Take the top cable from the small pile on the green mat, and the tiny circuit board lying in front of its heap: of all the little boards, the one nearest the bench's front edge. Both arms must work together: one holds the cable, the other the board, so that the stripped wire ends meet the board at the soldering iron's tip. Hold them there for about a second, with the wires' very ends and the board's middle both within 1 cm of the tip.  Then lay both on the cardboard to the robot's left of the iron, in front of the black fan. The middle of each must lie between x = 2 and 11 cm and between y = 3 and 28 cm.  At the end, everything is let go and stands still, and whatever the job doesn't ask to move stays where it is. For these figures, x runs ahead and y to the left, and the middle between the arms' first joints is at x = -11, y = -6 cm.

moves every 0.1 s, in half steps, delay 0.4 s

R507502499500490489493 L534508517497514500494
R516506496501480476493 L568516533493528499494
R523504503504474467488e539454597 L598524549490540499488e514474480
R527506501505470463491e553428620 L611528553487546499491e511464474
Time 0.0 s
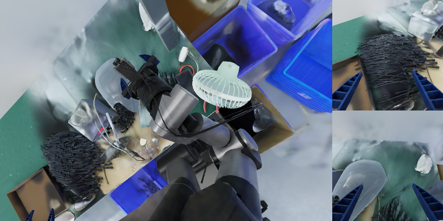C601 R438637280437558552564502577101e527631214 L332640128484558580598502519101e408605072

R531506503507466459486 L619534553484548499487
R530508501505466458490 L618530554487548499491
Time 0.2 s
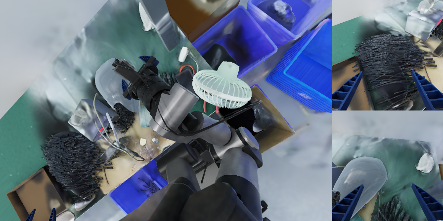C601 R440638279438562548560498580096e528629219 L337641131490559580599502511097e409604071

R530506504507466456485e529378610 L618528554487548499487e487468487
R533508504507464456490e514376595 L618528554486548500491e473456488
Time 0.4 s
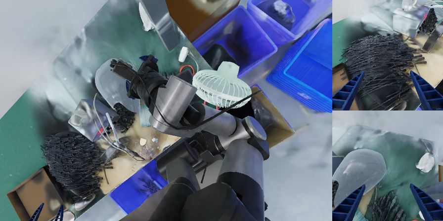C601 R442639279441569542550490586088e532623229 L348643136503563578600502495089e410602069

R533508504505460458485 L622530553484550499488
R533510504505458458490 L621528554484550499492
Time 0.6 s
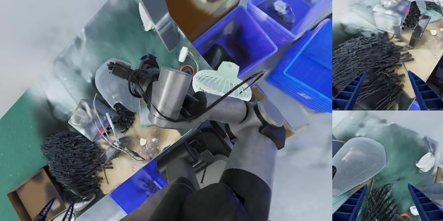C601 R445640278447577535537483592079e537612241 L360646142516566573598501478081e410600068

R528512505502456460486e481420543 L617520558483550503492e424462521
R530512507501454465491e479426536 L617514558483552506495e400454536
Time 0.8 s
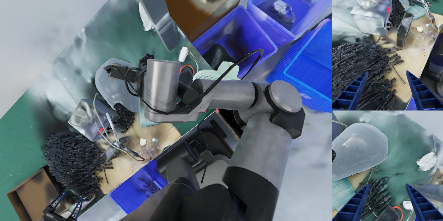C601 R448641277455584530521477595070e538601250 L371649148527570567592500462073e407597067

R527514510500454469488 L615512551482554507500
R526516508497452472492 L609508554482554510500
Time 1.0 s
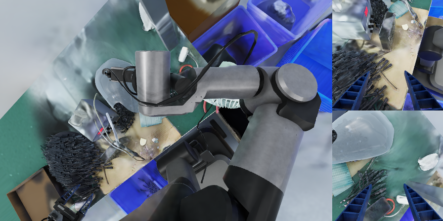C601 R452643277466591523497474597058e537590257 L386653154540574554582496443066e400593068

R521520507494450475490 L598504551483550511500
R523520511493450476494e478466514 L590500549485546510500e412526632
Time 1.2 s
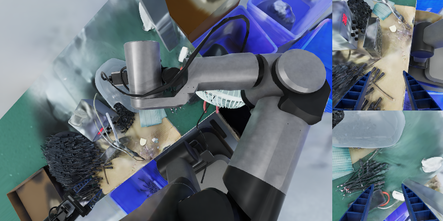C601 R454644277472594519481475595052e535586259 L395654159546577544574494433063e393591072

R521522513490448479492e476470513 L582500547487544510500e432538646
R520522514490448482494 L580500545487544510500
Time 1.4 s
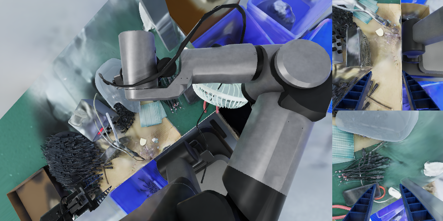C601 R456646277479597514461479590045e533582261 L406655164550581530562491422062e383590080

R517526511490448485493 L580500547490544513500
R516532507489448486500 L577502553492544517500e483512688
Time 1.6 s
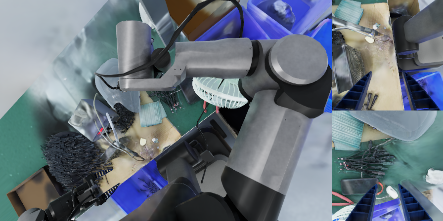C601 R459648278486599507443486581039e531579263 L415656168551584516550487414062e374593092

R513538507490446490495 L575504554497548523500e491470701
R511542506491446492500 L570508555502552530500
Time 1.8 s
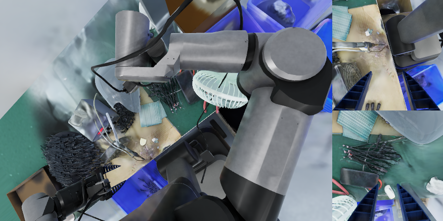C601 R461651280493600500424494564033e528578264 L425656173548587501533483407062e369600112

R509548503490446496500e479494504 L571514559506556534500
R507550501491444497500e482492504 L570520560509558537500e584436697
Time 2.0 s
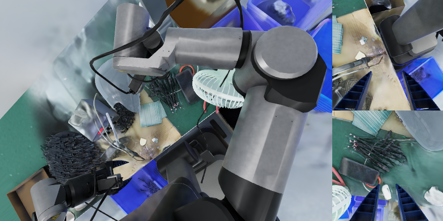C601 R462653280497600496415499552031e526578264 L431656177545589494524482405062e368601126

R510550507494450500500 L554552550512550537500
R504550501494454503500 L541582541516540535500
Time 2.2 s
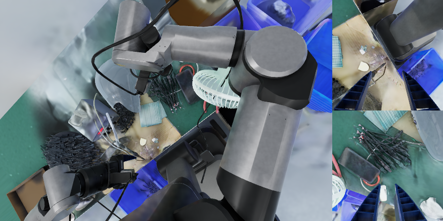C601 R464657281501600493406503533028e524578264 L439657183535593487509484402062e370598146

R504546499494462503500 L523590517510520524500
R504542499494468503500e490500502 L507582501507508513500e537502528
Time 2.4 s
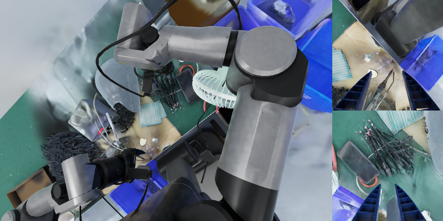C601 R464662281503599490401504512028e522579265 L446659189520597484490486401062e377594165

R503530500497478503500e492492503 L497564497504500507500e519488518
R504520504499486501500 L493544499504502507500
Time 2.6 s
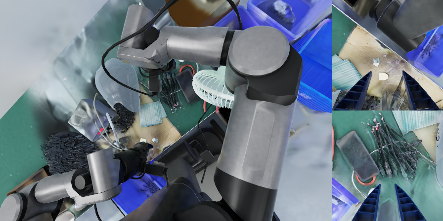C601 R464667281503599489400503495028e521580265 L450667194506599489478490403062e386593176

R503510503499492501500 L496522501
R500504500 L499508499e506494506
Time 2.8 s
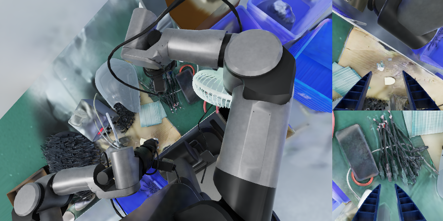C601 R464672281503599487402501482028e520580265 L452676194502600491476492403062e391594179

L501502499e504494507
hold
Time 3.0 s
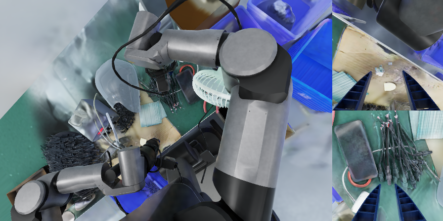C601 R465673281503599487403500476028e519580265 L451680194499600493475493403062e392593180

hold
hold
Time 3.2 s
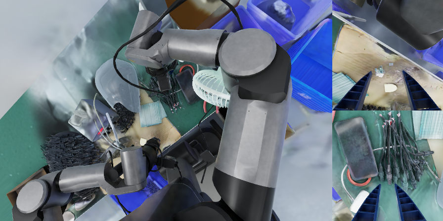C601 R465674282503599487403500475028e519580265 L451681194499600493475493403062e393593181

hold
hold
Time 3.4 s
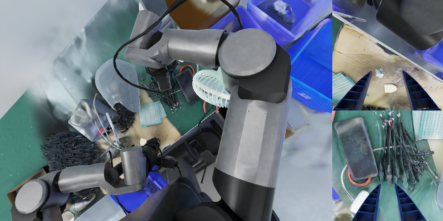C601 R465674282503599487403500475028e519580265 L451681194499600493475493403062e393592181

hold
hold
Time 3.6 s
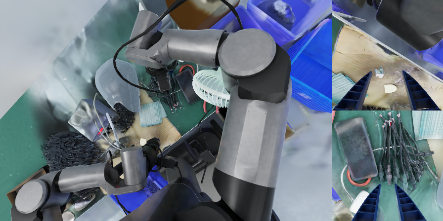C601 R465674281503599487403500475028e519580265 L451681194499600493475493403062e393592181

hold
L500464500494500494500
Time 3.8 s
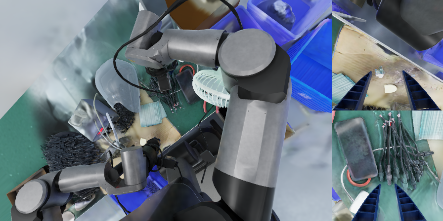C601 R465674281503599486403500475028e519580265 L451681194499600493475493403062e393592181

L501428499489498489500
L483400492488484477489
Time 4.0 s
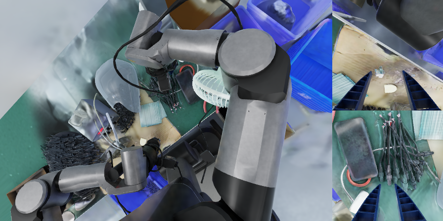C601 R465674281503599486403500475028e519580265 L451680194499600492475492404062e392592181

L466392475486472469489e403426439
L439422454488456466475e376438384
L420452441493446465480
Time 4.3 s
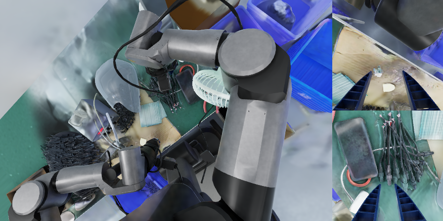C601 R465674281503599486403500475028e519580265 L451675193502599488475489404062e389589180

L422482426494438466476
L433494428500434469485
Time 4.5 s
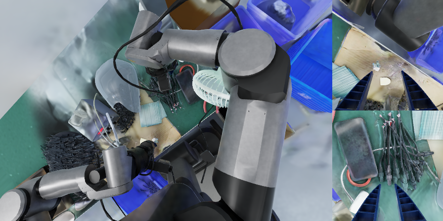C601 R465674281503599486403500475028e519580265 L449664190515597483483485402052e381583174

L457510433508434474489
L474524438513434481495
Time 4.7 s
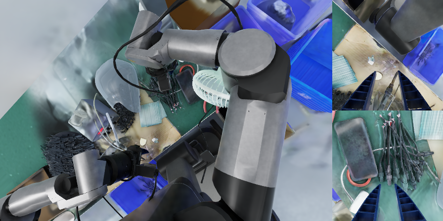C601 R465674281503599486403500475028e519580265 L441658185530594485500484401034e369578158

L494530441515440484500
L498532445515442487500e534480362
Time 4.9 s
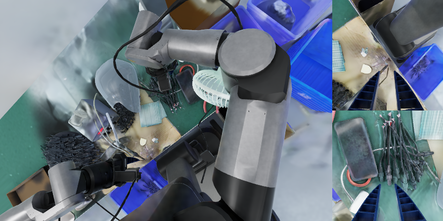C601 R465674281503599486403500475028e519580265 L433658177545589498527485405020e360576132

L502528449513452487500
L502524455510458490500
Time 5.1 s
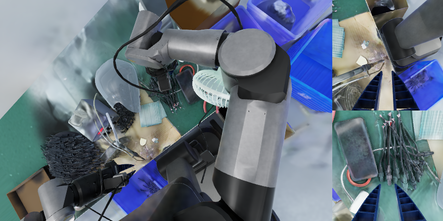C601 R465674281503599486403500475028e519580265 L430660173549586515547489413017e361573115

L502522463508464491500
L507518467508470491500
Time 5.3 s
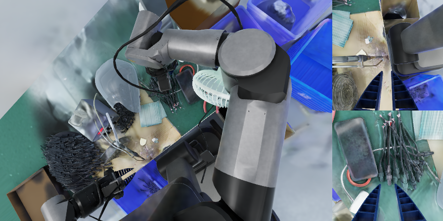C601 R465674281503599486403500475028e519580265 L430663170548583527560491421016e363571105

L501518470507472493500
L501518470507472493500
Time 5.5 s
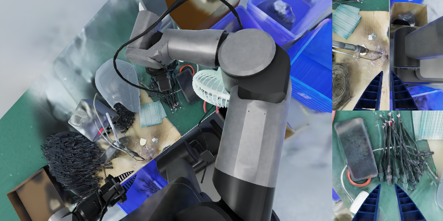C601 R465674281503599486403500475028e519580265 L429665166545580539572493431016e366570096

L500518472508474494500
L503518472507474496500
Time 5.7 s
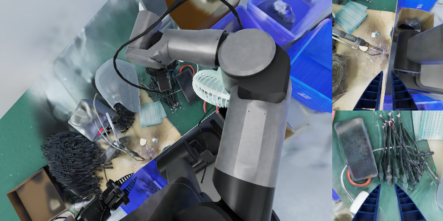C601 R465674281503599486403500475028e519580265 L429667164543577547579493439016e369570091

L500522475508470494500
L498526479510466493500
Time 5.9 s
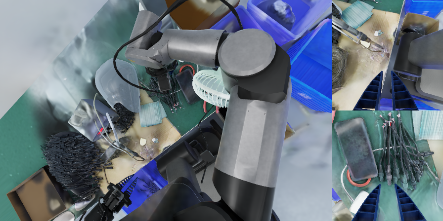C601 R465674281503599486403500475028e519580265 L429668162540575553584493447016e373571085

L503544497513470496500
L509556517518476498500
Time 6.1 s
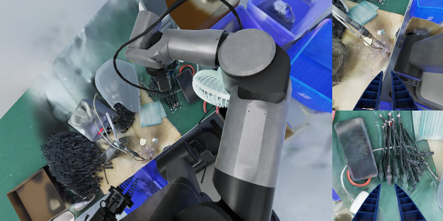C601 R465674281503599486403500475028e519580265 L429670160536572559588494454016e380573078

L512560537520486500500
L513558547517494503500
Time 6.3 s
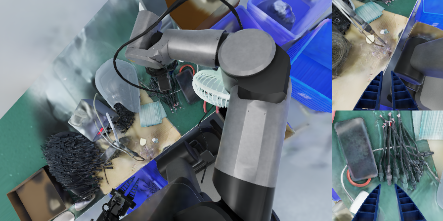C601 R465674281503599486403500475028e519580265 L429672158531568566593493464016e390577070

L510542544514500506500
L509530534511500503500
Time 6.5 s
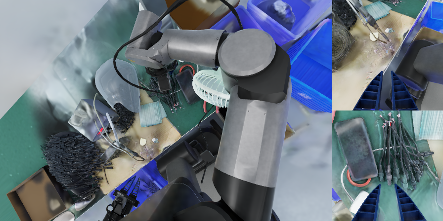C601 R465674281503599486403500475028e519580265 L430679160525563574596495472016e401587066

L503516517
L500506506
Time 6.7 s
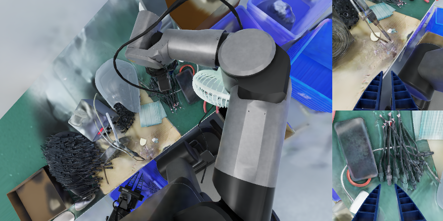C601 R465674281503599486403500475028e519580265 L431685165523559578596498474016e406595067

hold
hold
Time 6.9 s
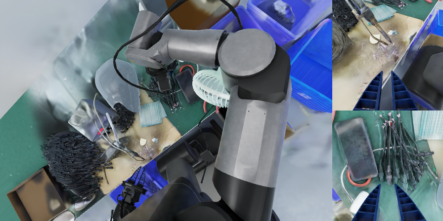C601 R465674281503599486403500475028e519580265 L432687167522556579596499474016e407598068

hold
hold
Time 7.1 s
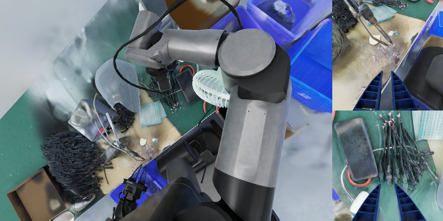C601 R465674281503599486403500475028e519580265 L432688168522556580596499474016e407600068

R497524500 L510504515499494501500
R493548501503502500500 L519510532499488501500
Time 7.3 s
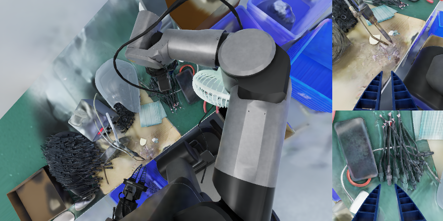C601 R464674281503599486403500475028e519581265 L432688168521556580597500474016e409600068

R496558499 L522508541501486499500
R499556496 L516510538501488499500
R500544497 L510510530500492500500
R503534497 L506506525
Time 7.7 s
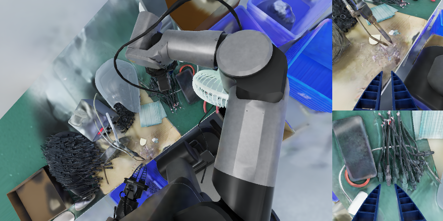C601 R464678282503599487403500476028e518582264 L434689171519556580597500477016e412603069

R503516500 L503504514
R503506500 L500502506
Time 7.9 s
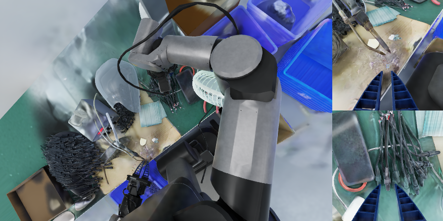C601 R463683281503599488403500476028e516585263 L436690175516556582598500481016e417606070

R503504500
R503504500
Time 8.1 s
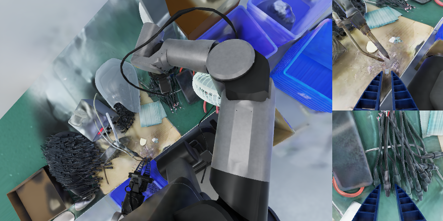C601 R463687281503599487403500476028e515587263 L436690178514556582599500483016e419609071

hold
hold
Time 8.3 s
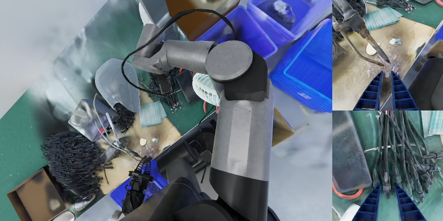C601 R463687281503599487403500476028e515588263 L437690179514556582599500483016e420609071

hold
L500504500
L501506501
L501506501
L500500500
L500500500
hold
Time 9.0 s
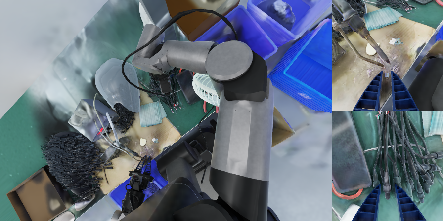C601 R463688281503599488403500476028e515588263 L437690179514555582599500483016e420609071

hold
hold
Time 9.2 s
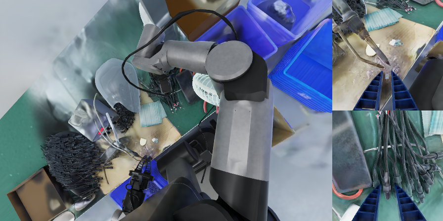C601 R463688281503599488403500476028e515588263 L437690180514555582599500483016e420609072

L499500496
L499500493
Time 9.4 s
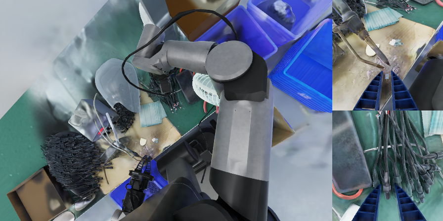C601 R463688281503599488403500476028e515588263 L437690180514556582599500483016e420609072

L500500494
hold
L500502497
hold
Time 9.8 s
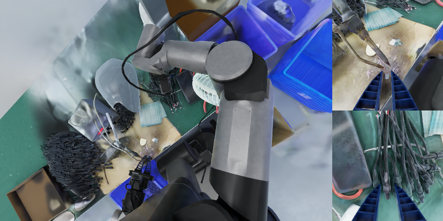C601 R463688281503599488403500476028e515588263 L437690179514556582598500483016e420609071

hold
hold
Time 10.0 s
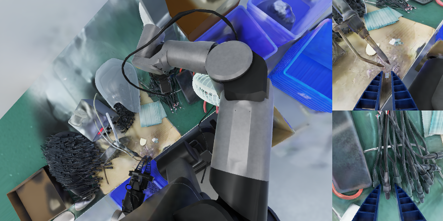C601 R463688281503599488403500476028e515588263 L437690179514556582598500483016e420609071

hold
hold
L500504500
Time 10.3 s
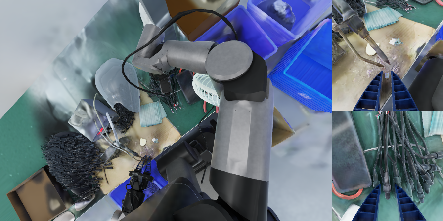C601 R463688281503599488403500476028e515588263 L437690179514556582598500483016e420609071

L500506500
L500506500
L499506499
L500506497
L500504497
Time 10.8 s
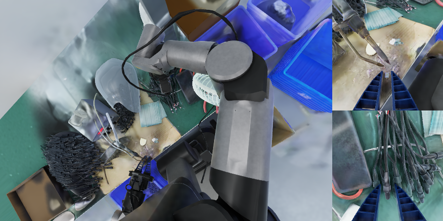C601 R463688281503599488403500476028e515588263 L437690179514555582599500483016e420609071

L500504497
L499506499
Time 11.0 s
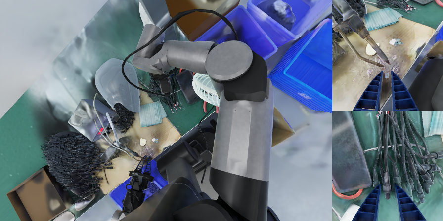C601 R463688281503599488403500476028e515588263 L437690179514555582599500483016e420609071

L499506499
L500504497
R503498500 L500504497
R503494500 L499506499
R501494499500500500495 L500506497500500500495
R500496500500500500495 L500504497500500500495
R501498501500500500490 L499504499500500500493
R501498501500500500490 L499506499499500501494
R501498501500500500490 L499506499499500501495
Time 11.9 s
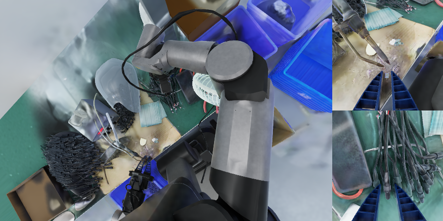C601 R463687281503599488403500476026e515587263 L437690179514555583599500483015e420609071

R501498501500500500492 L497504497499500501495
R501498501500500500493 L497504497499500501495
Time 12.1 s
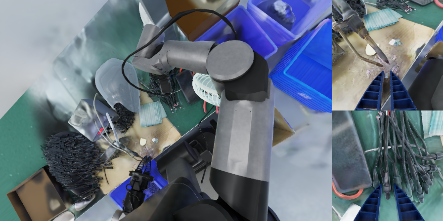C601 R463687281503599488403500476021e515587263 L437690179514554583599500483010e420609071

R499498501500500500494 L497506497499500501495
R499498501501500501495 L497506497497500500505
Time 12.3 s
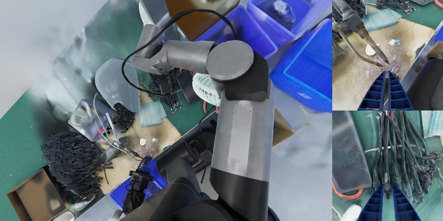C601 R463687281503599488403500476013e515587263 L437690179514554583599500483006e420609071

R497498500501500501505 L497504497
L497504497
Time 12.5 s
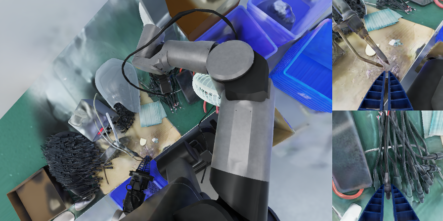C601 R464687281503599488403500476013e516587263 L437690179514554583599500483006e420609071

L497506497
L499506499
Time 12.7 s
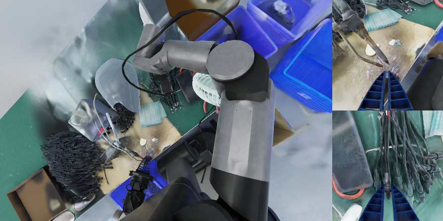C601 R464687281503599488403500476013e516587263 L437690179514554583599500483006e420609071

L499504499
L497504497
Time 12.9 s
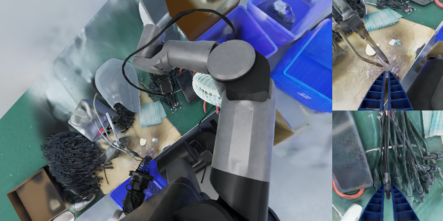C601 R464687281503599488403500476013e516587263 L437690179514555583599500483006e420609071

L497506497
L499506499
L499504499
R501476496 L494492472
R501452493 L490480448
R497436463500512500500 L485470427499504499500
R492434434500524500500 L484464422500506494500
R489442403499528501500 L484472453491518486500
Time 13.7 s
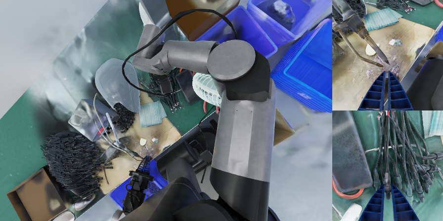C601 R464686280503599488403500476013e517586263 L436690177514555582599500483006e420607070

R489450391501534501500 L486478492487528479500
R490466378499534501500e511476503 L483476523491532480500
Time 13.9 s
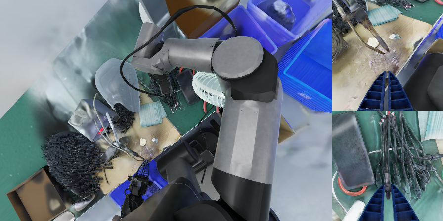C601 R464680278503599488402500481013e519583264 L435688170515556582598500482006e417601067

R495480374496534501500e501486501 L489482523491530483500e352474596
R500502377494534500500 L490484524493528485500
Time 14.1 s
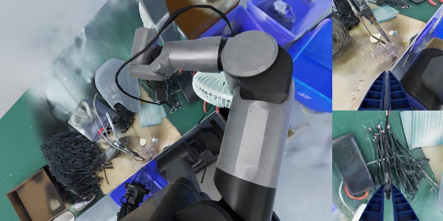C601 R463673268501599488400500493013e522580264 L434686162522558578597493478006e407595067

R499518376493532501500 L489486523493526485500
R503532377492530503500 L489488520493524487500
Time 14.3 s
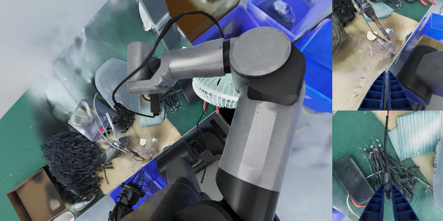C601 R461670256499599487400500508013e524578264 L432684163534559573594484469006e392592073

R505540381490528502500 L492488520493522487500
R508538398492522500500 L504486524491516483500
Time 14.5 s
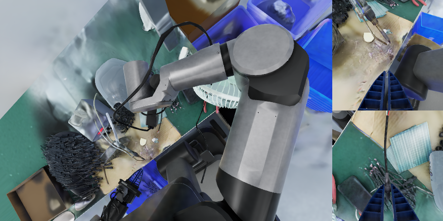C601 R461669245496599487402499522013e524578264 L431683165545559567589477461006e380589083

R508532412492518500500 L516484530489510480500
R508524438494514500500e486524492 L530484527493502482500
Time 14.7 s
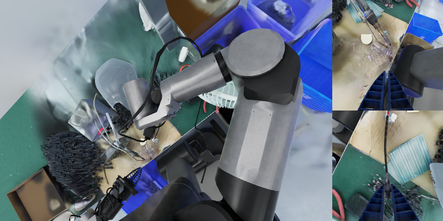C601 R460672233493599486406498534013e523582264 L430682167553559561585470456006e371587093

R508518452496510499500e484514496 L531486522494496486500
R504508476 L523492511497496492500
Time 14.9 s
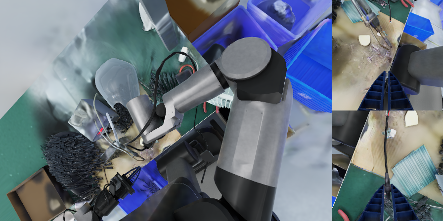C601 R460676223491598484410499543013e522588262 L430681168559558556580463453006e366585101

R501502490 L511492506
L504496501
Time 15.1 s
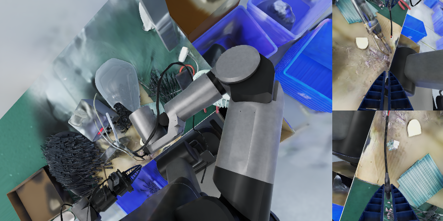C601 R461679216490598482413500549013e520591261 L433680172564555554577456454006e365586106

L504496501
L504496501
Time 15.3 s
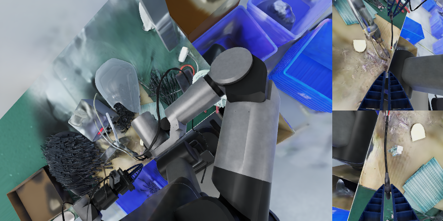C601 R461679213490598482413500550013e520592261 L434679172564555554577454456006e364586107

L504496501
L504496501
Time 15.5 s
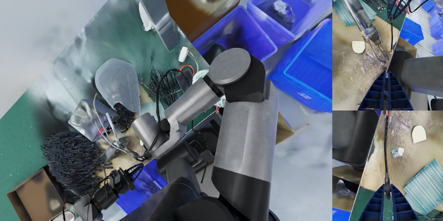C601 R461679213490598482413500550013e519592261 L434679172564555554577454456006e365586107

L504496501
hold
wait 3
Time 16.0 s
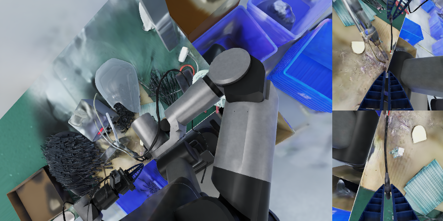C601 R461680213490598482413500550013e519592261 L435679172564554554576453455006e365586107

R494500494 L506500508
R490500490 L513502515
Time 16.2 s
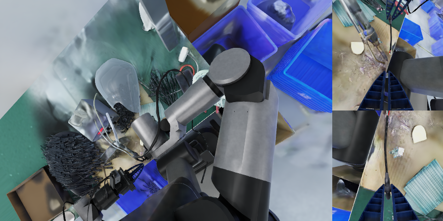C601 R461680214490598482413500550013e519592261 L435679173565554554576453455006e365587107

R487500487 L516500518
R487500487 L514500517
R486500489e476494504 L513498515
R487498490e475490506 L511498514
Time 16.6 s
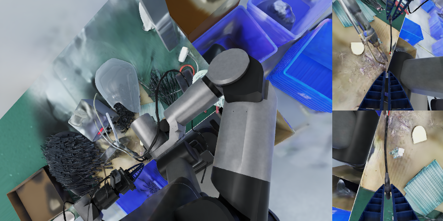C601 R460680212490598482413500550013e518593260 L436679175564554554576454455006e365588108

R493498496 L507498507
R497500497
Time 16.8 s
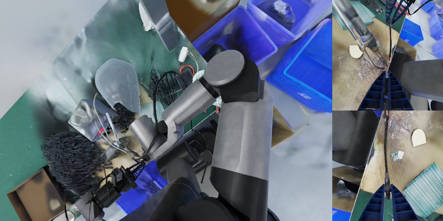C601 R459680211490598482413501550013e516593260 L438679176564554554576454455006e365589109

hold
hold
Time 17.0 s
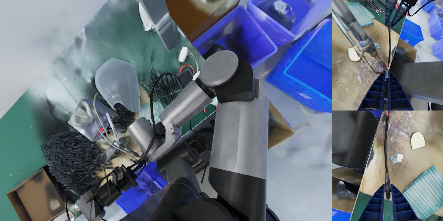C601 R458680210490598482413500550013e514593261 L438679177564554554576454455006e365589109

hold
hold
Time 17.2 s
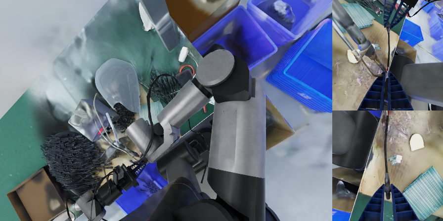C601 R458679210490598482413500550013e513593261 L439679178565554554576454455006e365590109

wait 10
R503496503 L484500482
R509492506 L469500464
R513484507 L433508454503506517500
R511480506499502501500 L409510458506510528500
R506474497497504503500 L389510464509512537500
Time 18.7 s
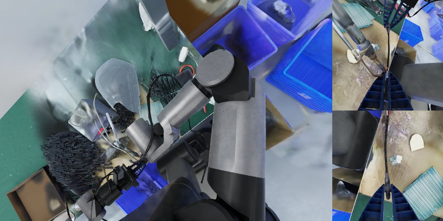C601 R458679210490598482413500550013e513592261 L439678177565553554576453455006e365588108

R503470491497508503500e504472510 L384510467510516541500
R497470483496508504500e497476509 L388512471509516540500
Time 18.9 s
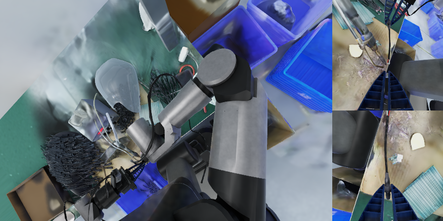C601 R460678210490598482413500550013e515591262 L430679171563557553578459453006e364583106

R494472483496506504500 L395516476509514537500
R496472479494508503500 L422530482506510531500
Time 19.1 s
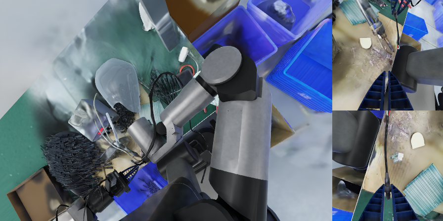C601 R460676210489598481414500551013e516589262 L422680168559561553580467449006e364579104

R493472482496508504500 L443542486503506528500
R493474485497506503500 L470540490502504518500
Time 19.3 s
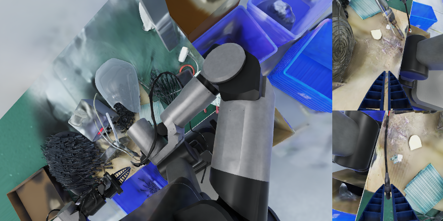C601 R460673209487597480416500554013e516588263 L411681165553568552580481444006e364574102

R493476485497506503500 L480534495500502511500
R493478485496506504500 L490518499500500506500
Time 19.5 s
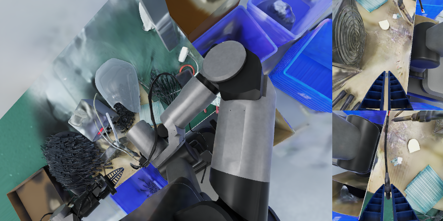C601 R459671206485597478418500557013e516587263 L402684163546572551580492440006e364573101

R494480483496504504500e492484506 L496506499
R496480487497506503500e490482507 L499502499499500501517e496496510
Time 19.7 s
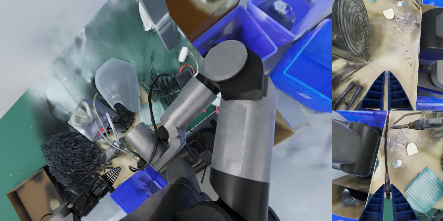C601 R459668205484596478419500559013e516586263 L399688162542575551579498439006e364574101

R496482490 L499500499499500501517e494496511
R498484490499504501500 L500500500500500500512
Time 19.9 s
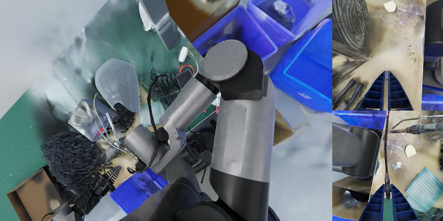C601 R458666203482596477420500560013e515586263 L398690162540576551579500438006e365575100

R496484487
R470490471496502504500 L490474487
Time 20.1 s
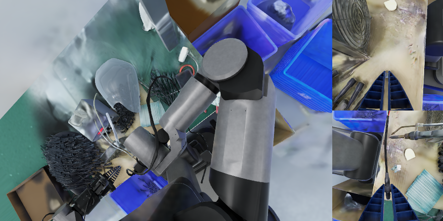C601 R457664201480595476422500562013e515585264 L397690161540576551579500439010e364575101

R442496451496502504500 L480448478
R416498431494502506500e392532476 L456434459501498501500
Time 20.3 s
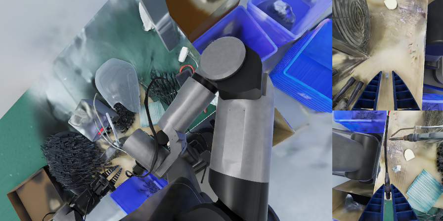C601 R457663200480595476423500564013e514584264 L398690162540576551579500439021e364575101

R402496420493502507500e378528464 L439434445501494501500
R397504416496502507500 L422440431499490501500
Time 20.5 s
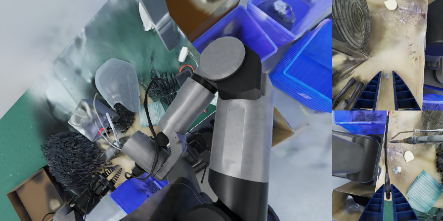C601 R454662196479594474424501565013e509587263 L397687160540576551579499439022e364571100

R399512418497502506500 L416446429500490503500
R403534425 L414450427500490503500
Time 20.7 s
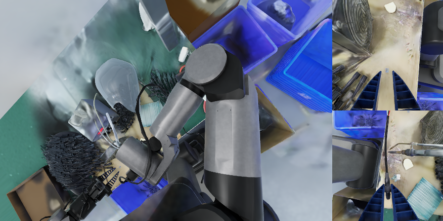C601 R448662191477594473425501566013e501589261 L394682157540576551579499439022e366566098

R403554436500502500500 L416450429500490503500
R418574450503502497500e427522429 L423454436501490504500
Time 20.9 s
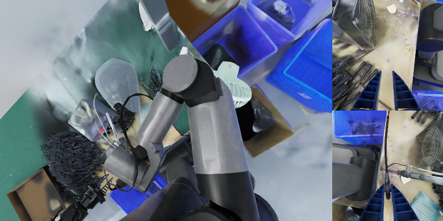C601 R437662183474592471426500567013e490592256 L387675150539576552581499441022e368560094

R429582461504502496500e440520430 L430458443503490503500
R455582483507502496500 L444466454501492501500
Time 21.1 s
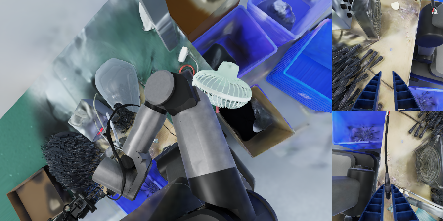C601 R427665175473592470426500567013e480596250 L379670142537576553583498444022e371555091

R474576495506502494500 L453472462501494501500
R493562501503500494500 L474484483
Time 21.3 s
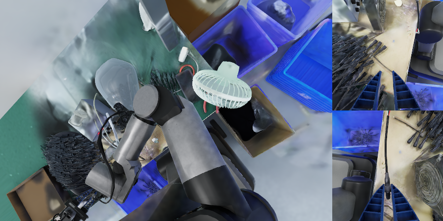C601 R418671169473592471426500568013e473599242 L371665135535577554584499446022e373552088

R497546503503500497500 L487494496
R501524501 L499498504
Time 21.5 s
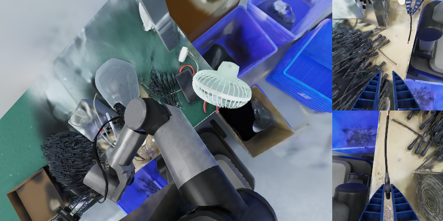C601 R412681167475593473427499568013e468602236 L365661129534577555586499449022e374551087

R501508499
hold
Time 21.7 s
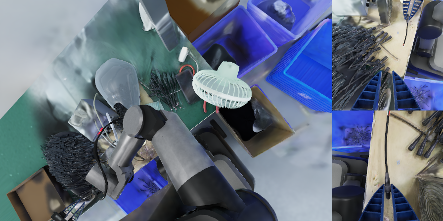C601 R411686167476594474427500568013e467603233 L362660127533577555586499450022e374550087

hold
hold
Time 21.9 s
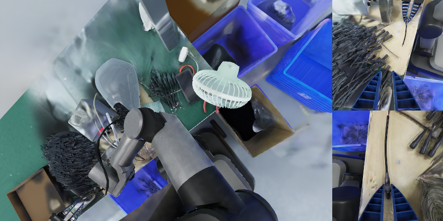C601 R411689167476594475427500568013e467604232 L363660127533577555586499450022e374550087

hold
hold
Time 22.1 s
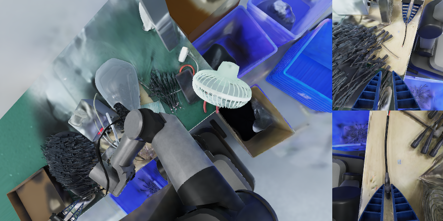C601 R411689167476594475427500568013e467604232 L363660127533576555586499450022e374550087

hold
R500500500500500500518
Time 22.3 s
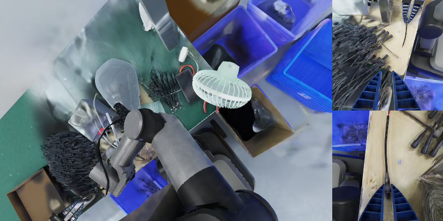C601 R411689167476594475427500568013e467604232 L362660127533576556587500450022e374550087

R500500500500500500518
R500498500500500500512
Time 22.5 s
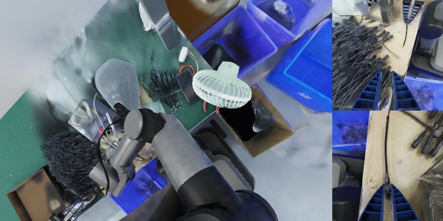C601 R411689167476594475427500568013e467604232 L362660128532576556587500450022e374550087

hold
hold
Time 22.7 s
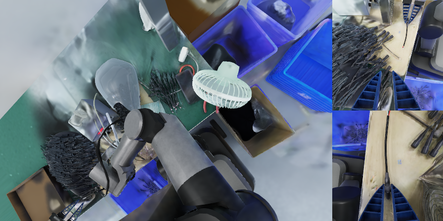C601 R411689167476594475427500568018e467604232 L362660128532576556587500450022e374550087

hold
hold
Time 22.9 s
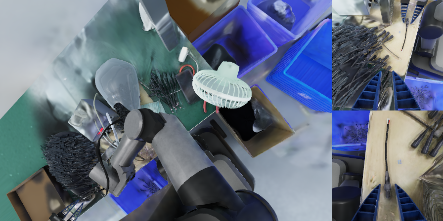C601 R411689167476594475427500568029e467604232 L362660128532576556587500450022e374550087

hold
hold
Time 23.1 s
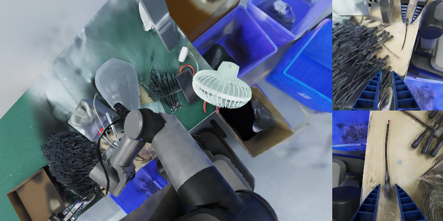C601 R411689167476594475426500568029e467604232 L362660128532576556587500450022e374550087

R501474499
R501448499
R504424501
R510412504499500501500
R514414508497500503500
R519422513496500504500
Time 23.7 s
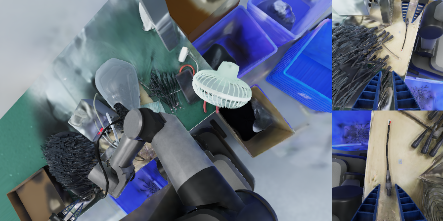C601 R412684166477594475427500568029e467602233 L362660128532576556587500450022e374550087

R520438514
R517448511499500504500e500450531
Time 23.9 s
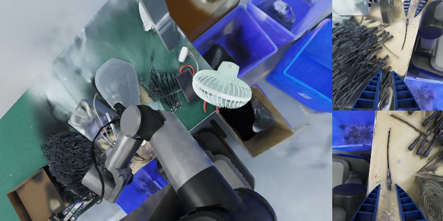C601 R413676167477594475427500568029e466599236 L362660128532576556587500450022e374550087

R507472507e496460521
R501492507
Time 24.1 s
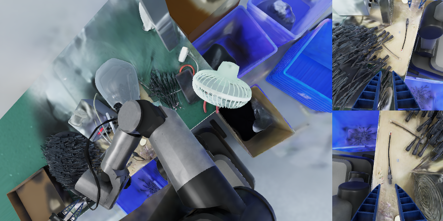C601 R415668168476593473427500568029e467596239 L362660128532576556587500450022e374550087

R503504503
hold
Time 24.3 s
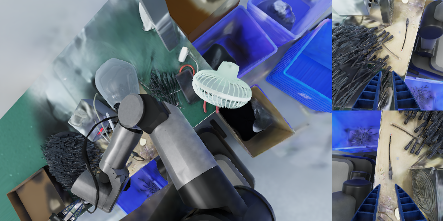C601 R417662168475593472427501569029e467592242 L362660128532576556587500450022e374550087

hold
hold
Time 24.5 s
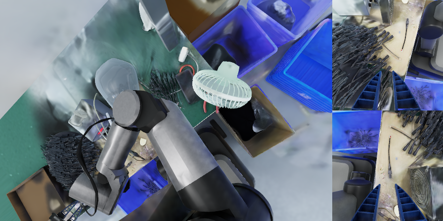C601 R417661169474593473427499568029e467590243 L362660128532576556587500450022e374550087

hold
hold
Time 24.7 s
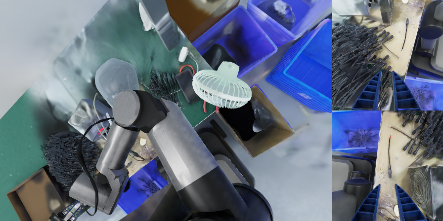C601 R417661169474593473427499568029e467590243 L362660128532576556587500450022e374550087

hold
hold
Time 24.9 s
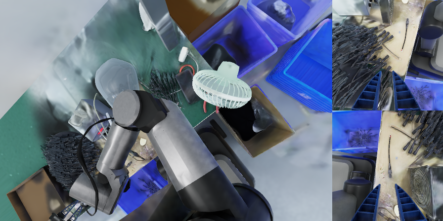C601 R417662169474593473427499568029e467590243 L362660128532576556587500450022e374550087

hold
hold
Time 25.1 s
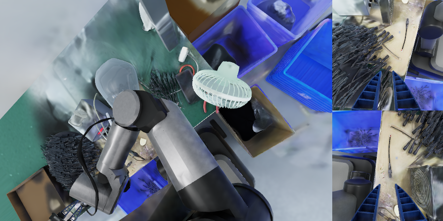C601 R417662169474593473427499568029e467590243 L362660128532576556587500450022e374550087

hold
hold
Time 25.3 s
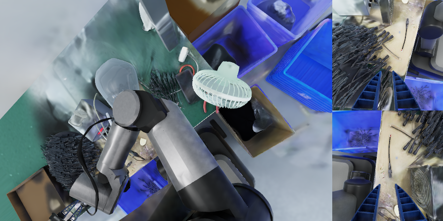C601 R417662169474593473427499568029e467590243 L362660128532576556587500450022e374550087

hold
hold
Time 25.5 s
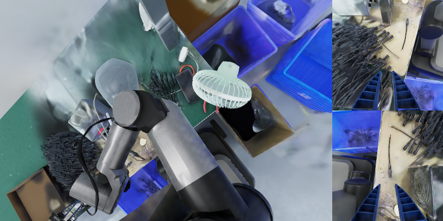C601 R417662169474593473427499568029e467590243 L362660128532576556587500450022e374550087

hold
hold
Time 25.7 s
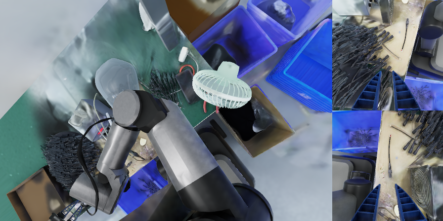C601 R417662169474593473427499568029e467590243 L362660128532576556587500450022e374550087

done
